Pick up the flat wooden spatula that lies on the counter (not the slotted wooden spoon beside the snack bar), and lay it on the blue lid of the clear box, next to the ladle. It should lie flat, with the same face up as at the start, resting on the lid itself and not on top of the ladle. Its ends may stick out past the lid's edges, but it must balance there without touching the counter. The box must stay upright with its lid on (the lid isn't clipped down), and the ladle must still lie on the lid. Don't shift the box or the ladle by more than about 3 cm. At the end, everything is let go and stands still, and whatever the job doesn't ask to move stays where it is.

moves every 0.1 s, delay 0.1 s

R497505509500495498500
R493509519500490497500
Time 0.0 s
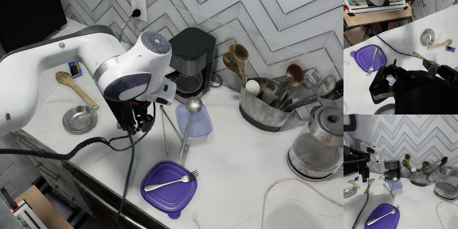C551 R465684391472595514448473581087e393603307

R487519539500479493490
R482528555500471490490
R479535568500463487485
R478539575500459486492
R479539579500457486486
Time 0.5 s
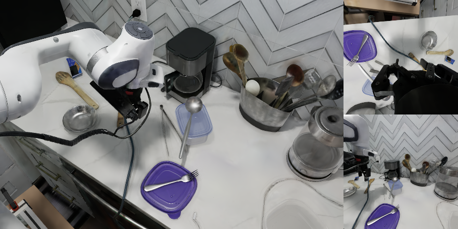C551 R457694410480598507421480557069e396604315

R481538581500457486492
R484538578500458487488
R486538575500460488494
R489541564500468490495
R492543556500475492500
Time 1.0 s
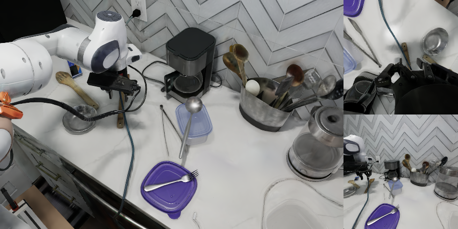C551 R447709437494600500401494511055e401608331

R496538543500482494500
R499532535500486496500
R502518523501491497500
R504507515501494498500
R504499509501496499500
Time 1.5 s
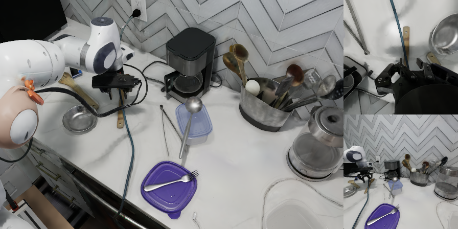C551 R444722448499600499400499496053e405613342

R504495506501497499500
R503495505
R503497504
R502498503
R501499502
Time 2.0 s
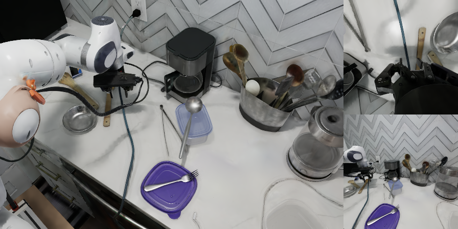C551 R445721449500600501400500494053e405613343

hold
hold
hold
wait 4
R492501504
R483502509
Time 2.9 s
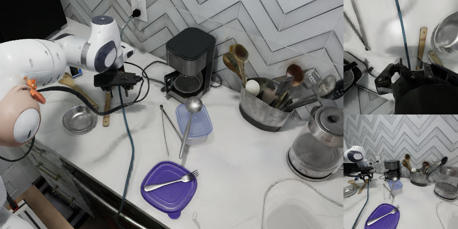C551 R445721450500600501400500493053e405613344

R472504515
R465505519
R472504515
R477507513
R482510511
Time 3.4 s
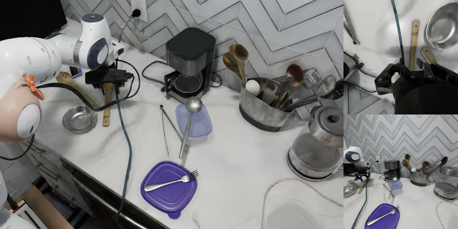C551 R434722455499600500400499491053e404615346

R488516508
R492519507
R496518505
R498517504
R498514503
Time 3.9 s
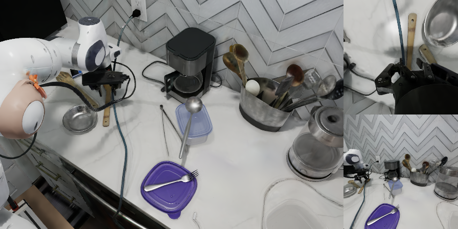C551 R432728456499600499400499491053e405616349

R498512502
R498510501
R498509501
R498509500
R498510500
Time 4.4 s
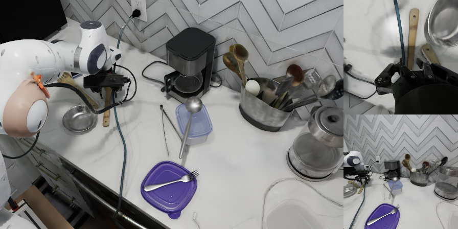C551 R432731457499600500400499491053e405618350

R498508500500502499460
R497506499500502499460
R497503499501503499460
R497502500501503499461
R498501500501503499470
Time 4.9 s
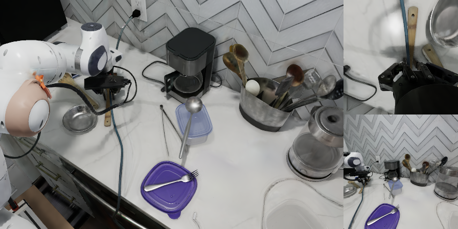C551 R432733457499600499400499491024e406618351

R497502499501503499477
R498502499501502499477
R498502498500501499477
R499502497
R500502497
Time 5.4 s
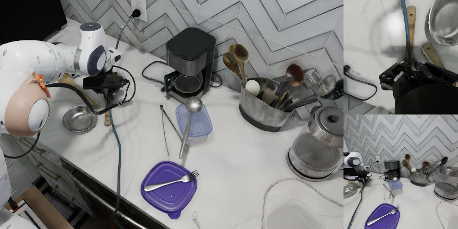C551 R431733458500600500400500493024e405618351

R500502496
R500502496
R500502496
R500502496
R500502496
R500502496
R500502496
R500502496
R500502496
R500502496
R500502496500500500520
R500502496500500500520
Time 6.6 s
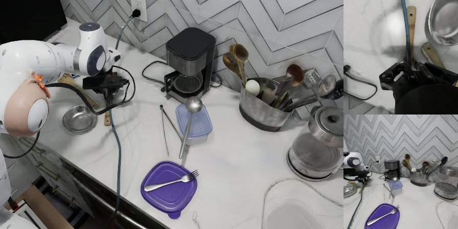C551 R431733458500600500400500493024e405618351

R500502496500500500520
R500499497500500500512
R500498498
R500498499
R500498499
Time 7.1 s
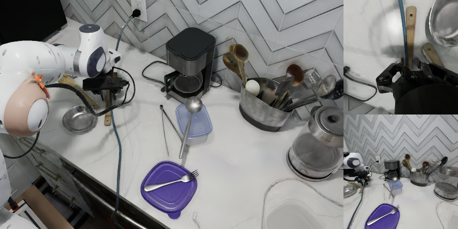C551 R431734457500600500400500493044e405618351

R500498499
R500498499
R500498499
R500498499
R500498499
R500487500
R500477501
R500463501
R499453500
R499453501
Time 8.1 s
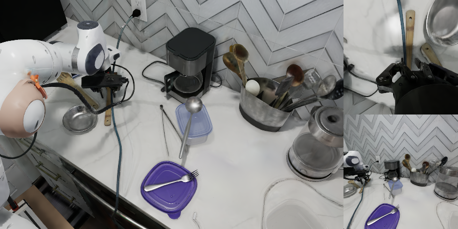C551 R432727457501600501400501493044e404616348

R498457502
R497473502
R497486502498500502500
R497496502498500503500
R498499503498500503500
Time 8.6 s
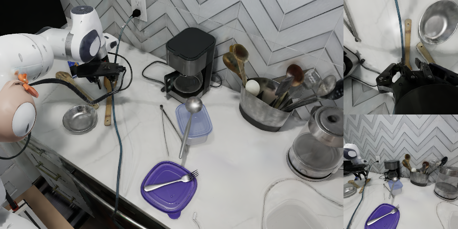C551 R432716457502600501400502494044e402613344

R498499503498500503500
R499499504
R499500505
R500501505
R501503504
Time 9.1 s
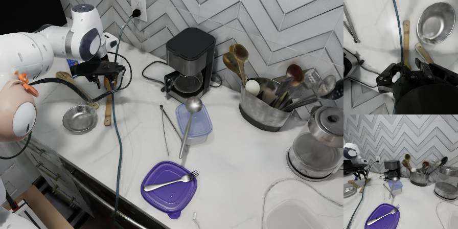C551 R431715457500600500400500495044e402614345

R501503503
R501502501
hold
hold
R500498499
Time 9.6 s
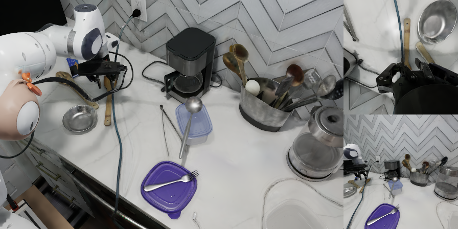C551 R431716458500600500400500494044e403614346

R499498499
R499499499
R499499499
R499499499
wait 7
R500500488
R500502478
R501504464
R501505454
R501505451502499499500
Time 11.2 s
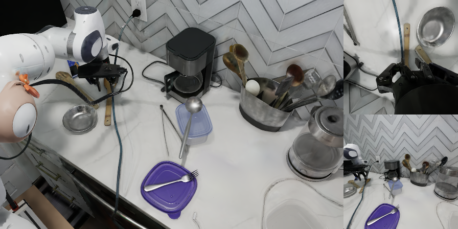C551 R432717451499600497400499494044e402612342

R501505449503499499500
R501506448503499499500
R502506447503499499500
R502505461504499498500
R502504461504499498500
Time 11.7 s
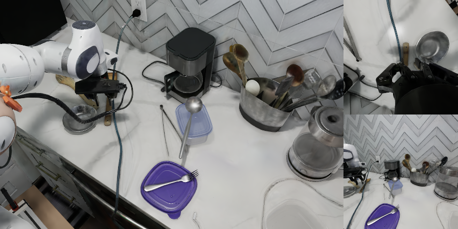C551 R432719433499600496400498493044e398607330

R502505459504499499500
R503505454504499499500
R503504464504500499500
R503505463504500499500
R502507462504499499500
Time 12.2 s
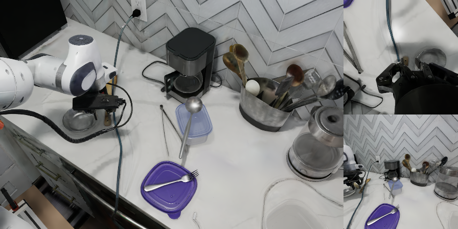C551 R433721419499600497400499493044e394604320

R503506470504499499500
R503511477504499499500
R503515485504500499500
R503521490504500499500
R503526494504500499500
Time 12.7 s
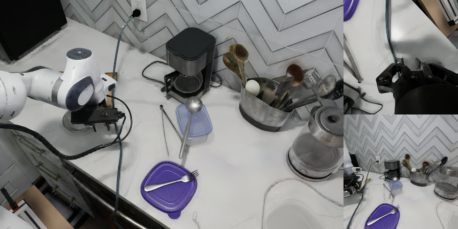C551 R433725409499600497400499492044e391603314

R503524497504499499500
R504522501503499499500
R511515505
R518510509
R525506511
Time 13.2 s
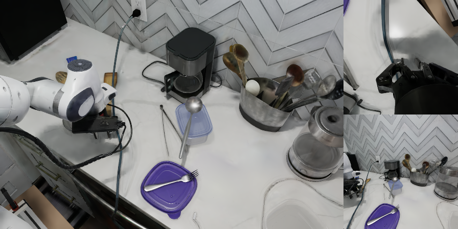C551 R433732407499600498400499492044e392603316

R530504514
R532503516
R532503517
R531504516
R530504516
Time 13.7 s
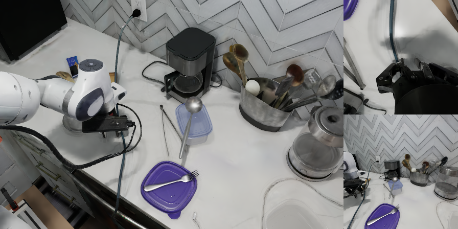C551 R442731409499600499400499492044e395604319

R520496513
R510487511
R500479515
R493473518
R488475529
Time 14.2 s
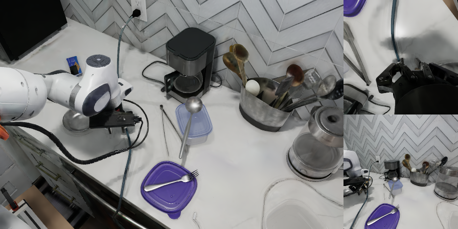C551 R445728413499600500400499492044e396604321

R485479538
R484485543
R485491547
R487495551
R489498552
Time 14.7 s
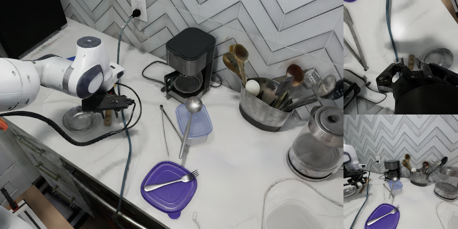C551 R438720426499600501401500490044e396605324

R491501554
R493503555
R496505548498502499500
R497507545498502498500
R499507540498502498500
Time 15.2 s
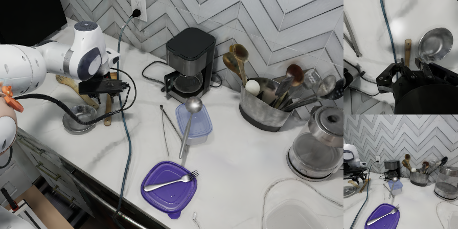C551 R433719442498600501401498490044e400608334

R499507536499502498500
R500507532499502498500
R501506527499502498500
R501506523498502498500
R501505520498502497500
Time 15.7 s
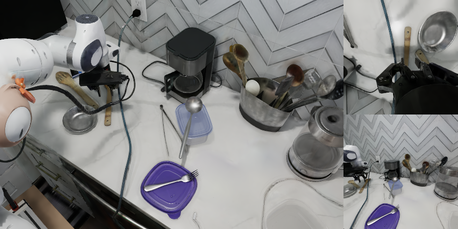C551 R431720451497600501400498491044e402612341

R501505519499501497500
R501506518499501497500
R501506517499502497500
R502506516499502498500
R503506513499502498500
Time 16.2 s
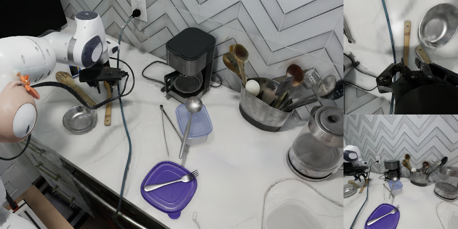C551 R430720455498600501400498491044e403613344

R503505510499501498500
R503505508499502497500
R503505507499501497500
R503505506499501497500
R503505506499501498500
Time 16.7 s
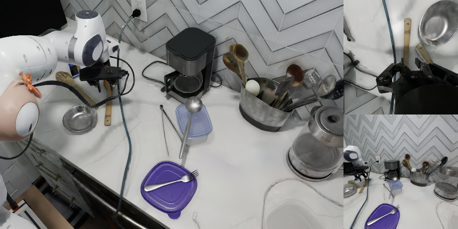C551 R431720456498600501400498490044e403614346

R502504505
R502503504
R502502502
hold
hold
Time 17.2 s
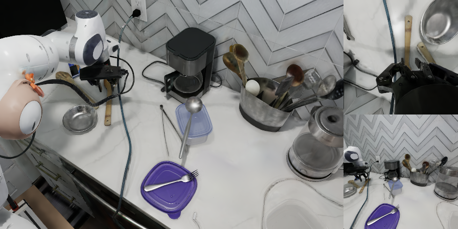C551 R431722458499600500400499491044e404615347

R501499499
hold
hold
hold
hold
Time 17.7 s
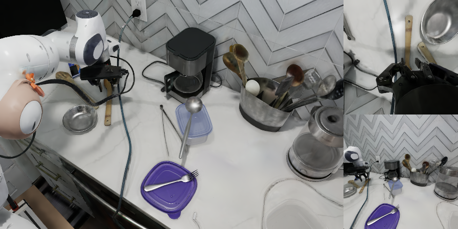C551 R431722458500600500400500492044e404616348

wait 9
R500509498
R500517498
R501520498
R501523501
R502523504
R502521506
R502519506
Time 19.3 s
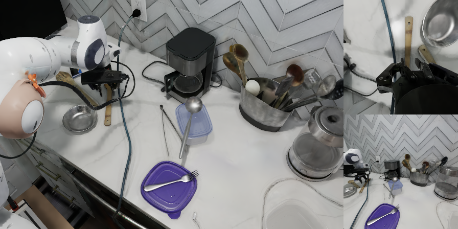C551 R431727456499600498400499492044e404616349

R502514506
R502513506
R502513506
R502514506
R502515506
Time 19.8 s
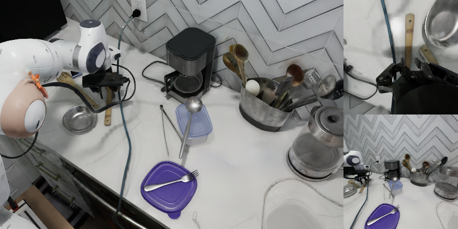C551 R431730456499600498400498492044e405617350

R502513506502500498460
R502510506502500498460
R501508505502500499460
R501507505502501499470
R501507505502501499477
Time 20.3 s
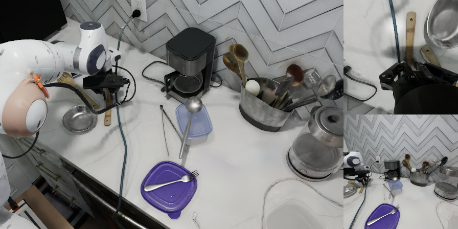C551 R431732456499600498400499491023e405618351

R501507505502501499478
R501507504501501499478
R500506502
R500506501
R500507501
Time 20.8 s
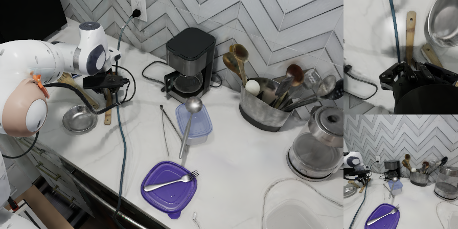C551 R432732457500600500400500492023e405618351

R500507501
R500507501
R500506501
R500506501
R500506501
R500506501
R500506501
R500506501
R500506501
R500506501500500500514
R500506501500500500511
R500506501500500500511
R500504500
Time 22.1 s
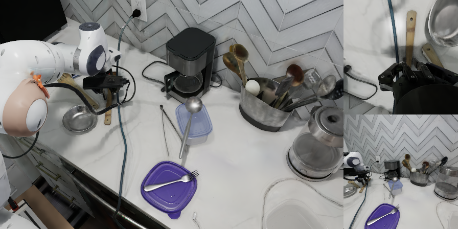C551 R431734457500600500400500492034e405618351

hold
R500500500
hold
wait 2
R500501499500500500466
R501501498500500500466
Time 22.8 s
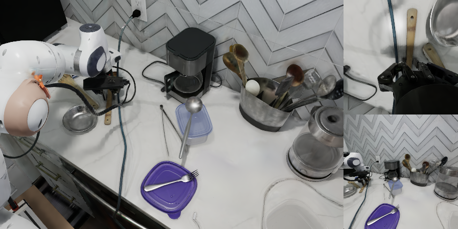C551 R431734458500600500400500492031e405618351

R501500498499500500470
R501499497499500500477
R501499497499500500477
R501499497499500500477
R501499497
R501499497
R501499497
R501499497
R501499497
R501499497
R501489496499498500490
R501479495499495500490
R501466491499493501490
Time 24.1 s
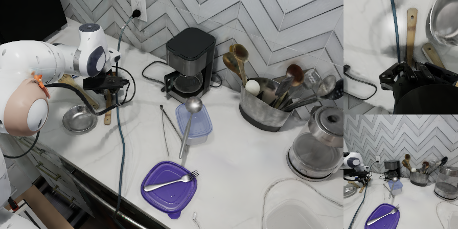C551 R432733458501600500400501492024e405617350

R501453489500491501490
R501440478500493501490
R501433467501495501490
R501431457501498502490
R501433449
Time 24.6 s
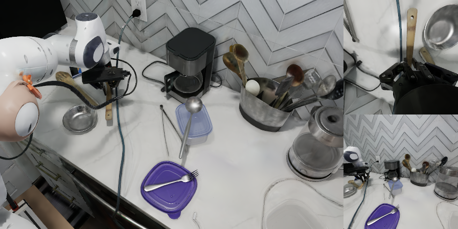C551 R434717452502600499401502487024e402612342

R508442443501502503490
R516452440501504502490
R531466437502508502490
R542478436502511502490
R550486436502513503490
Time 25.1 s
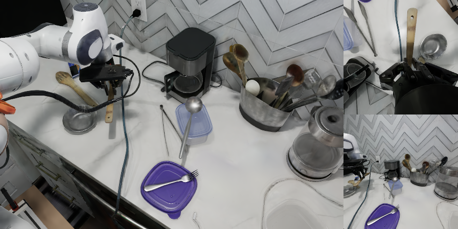C551 R446702432503600499400503497024e398606326

R553489437503514503490
R555491442503513502490
R556491447504513502490
R558491452504512501490
R561492456504511501490
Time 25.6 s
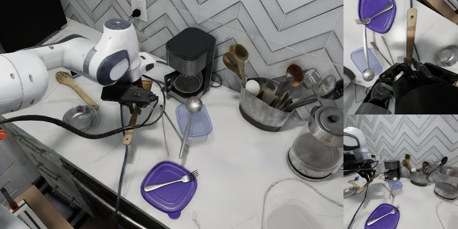C551 R471701408502600498402503519024e398604318

R564493462504511500490
R567493467504511500490
R570494480504510499490
R572496491504508499490
R572499504503507500490
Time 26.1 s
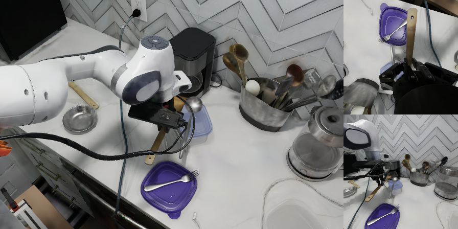C551 R496700391503600499407503536024e404605319

R571501513503507500490
R562504522503505501490
R553506527503503501490
R542506529503500502490
R535505529503499502490
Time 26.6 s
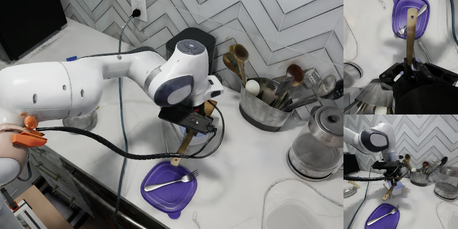C551 R517704394505600499411505545024e415610328

R523501523503498502490
R514497516502498502490
R506493511502498502490
R502491509503498502490
R500490507503498502490
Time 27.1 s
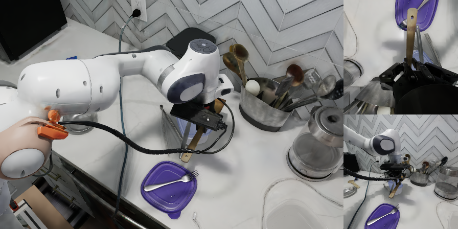C551 R523706398505600499411505545024e421614333

R500491507503498503490
R500493505502498502490
R501496504
R500500503
R499502502
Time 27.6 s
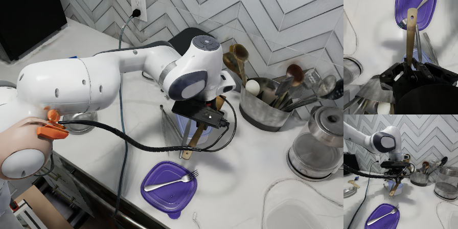C551 R523703399503600501410503544024e421614333

R499502502
hold
hold
hold
hold
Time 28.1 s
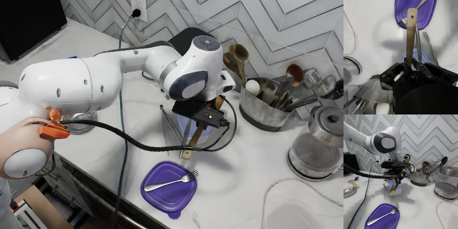C551 R523704399503600501410502544024e422614334

R500506497
R500512496
R499515495
R499517495
R499516497
R500514498
R500513498
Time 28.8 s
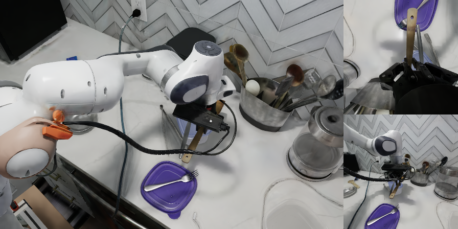C551 R523709398501600500410501544024e422615334

R500512499
R500512499
R500510500
R500508500
R501505501
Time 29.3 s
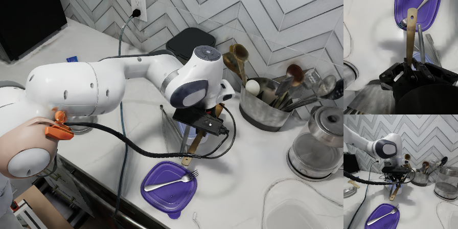C551 R522712397501600500410501544024e423615335

R501504501
R501503501
R501503501
R500503500
R498502499
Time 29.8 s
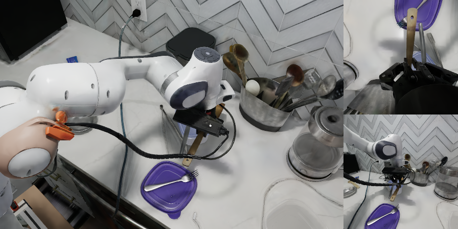C551 R523713398503600501410502544024e423615335

R498500499
R498498499
R497497499
R497497499
R498498499
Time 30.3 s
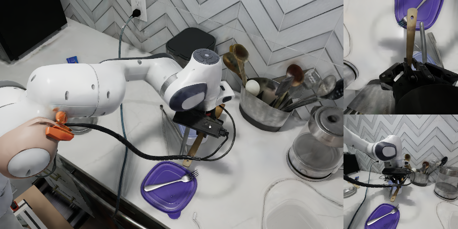C551 R523713397503600501410502544024e423615334

R498498499
hold
hold
hold
hold
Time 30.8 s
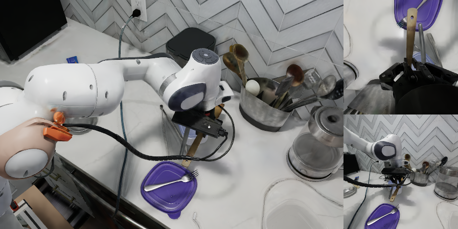C551 R522713397503600501410502544024e422615334

hold
R501500501500500500514
R501500501500500500510
R501500501500500500510
R501500501
R501500501
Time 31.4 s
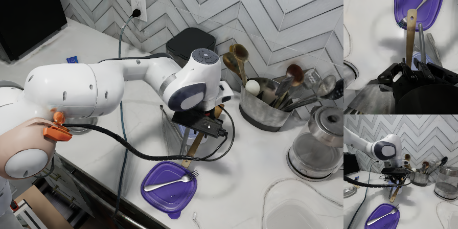C551 R522713397503600501410502544034e422615334

R501500501
R501500501
R501500501
R501500501
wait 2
R501491501
R501481501
R499471500
R495464498
R484465494499499502500
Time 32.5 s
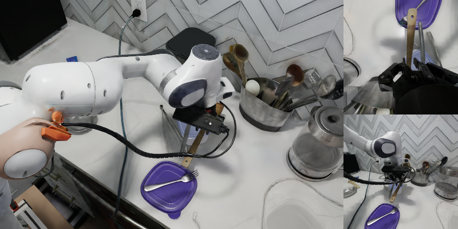C551 R524707398504600503410503544034e420614333

R474470492498497502500
R452481487498494502505
R432491483497491502505
R416498477496489502507
R407500473496488501500
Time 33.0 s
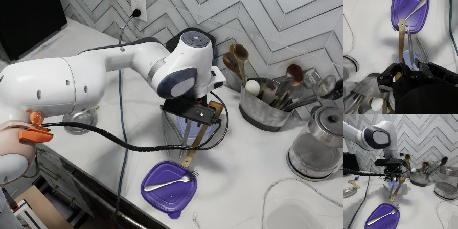C551 R509699398501600503407500537040e412609326

R407506472497488500500
R409511471498489499500
R415521473499490498500
R420528474499490498500
R423533476499491498500
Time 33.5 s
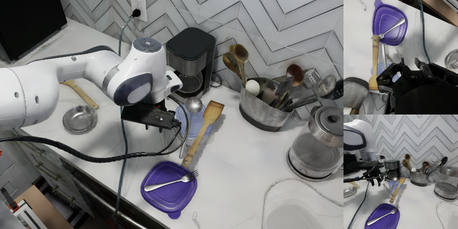C551 R477703393498600501403498522042e396603311

R425535477499491497500
R429535478499491497500
R432533479500492497500
R448532482500495497500
R462532485501498497500
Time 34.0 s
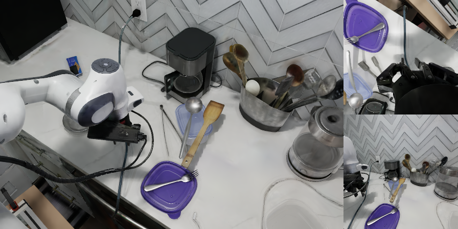C551 R450717388498600499400498509042e386603302

R477533489
R485535492
R491531495
R495527497
R503518499
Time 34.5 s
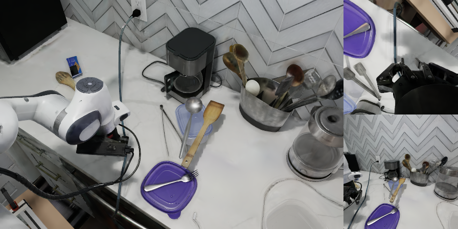C551 R444728385499600501400499507042e385603300

R510511500
R516506500
R521503499
R524501499
R526501499
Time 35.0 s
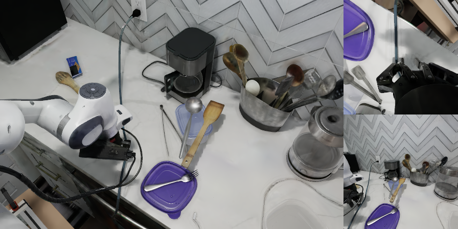C551 R447730385499600501400499509042e387603302

R527502498
R527502498
R519494498
R512485499
R506474499
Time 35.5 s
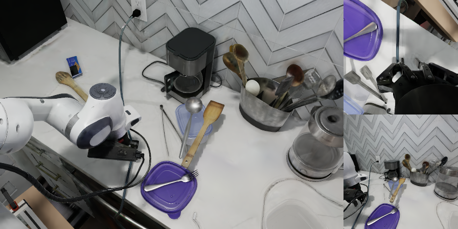C551 R453729385499600502400499510042e388603303

R501465498
R501452498497499499520
R500443499497499499520
R501437501498499499534
R502435502498500499525
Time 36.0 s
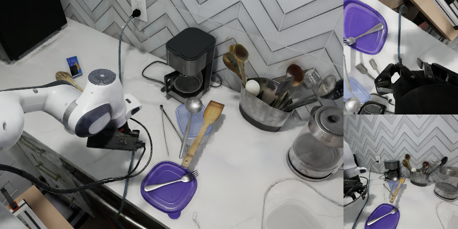C551 R454714387499600502400499509064e385603299

R503446501497500499524
R502457500497501499515
R501475498497501500506
R501488496496501500500
R500495495496501500500
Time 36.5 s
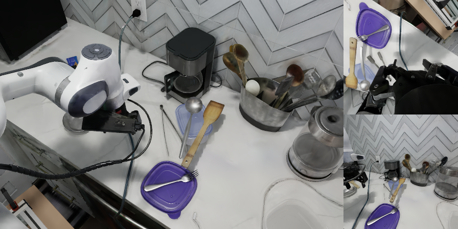C551 R455699389500600503400499508087e382604295

R500498495496501500500
R501498495497501499500
R501498496497501499500
R501498497497501499500
R501498498
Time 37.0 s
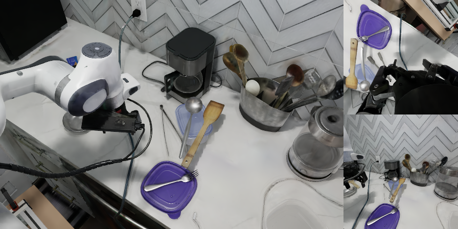C551 R455699388500600501400499508087e382604295

hold
hold
hold
hold
hold
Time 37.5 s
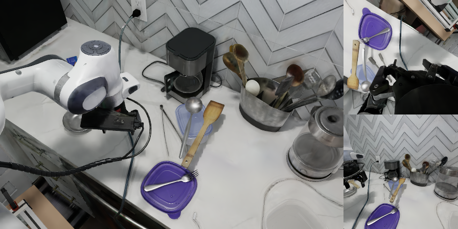C551 R455699388500600500400500509087e382604295

hold
hold
hold
hold
hold
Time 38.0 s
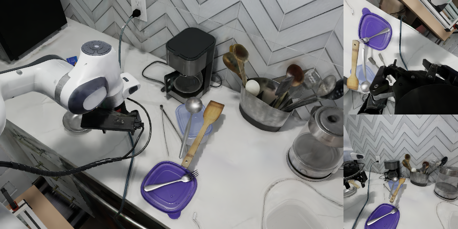C551 R455699388500600500400500509087e382604295

hold
hold
hold
hold
hold
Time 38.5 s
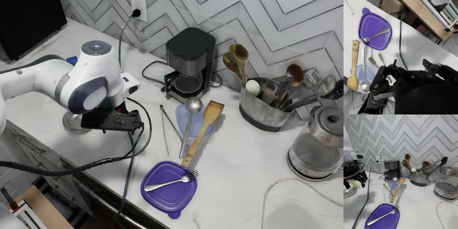C551 R455699388500600500400500509087e382604295

done
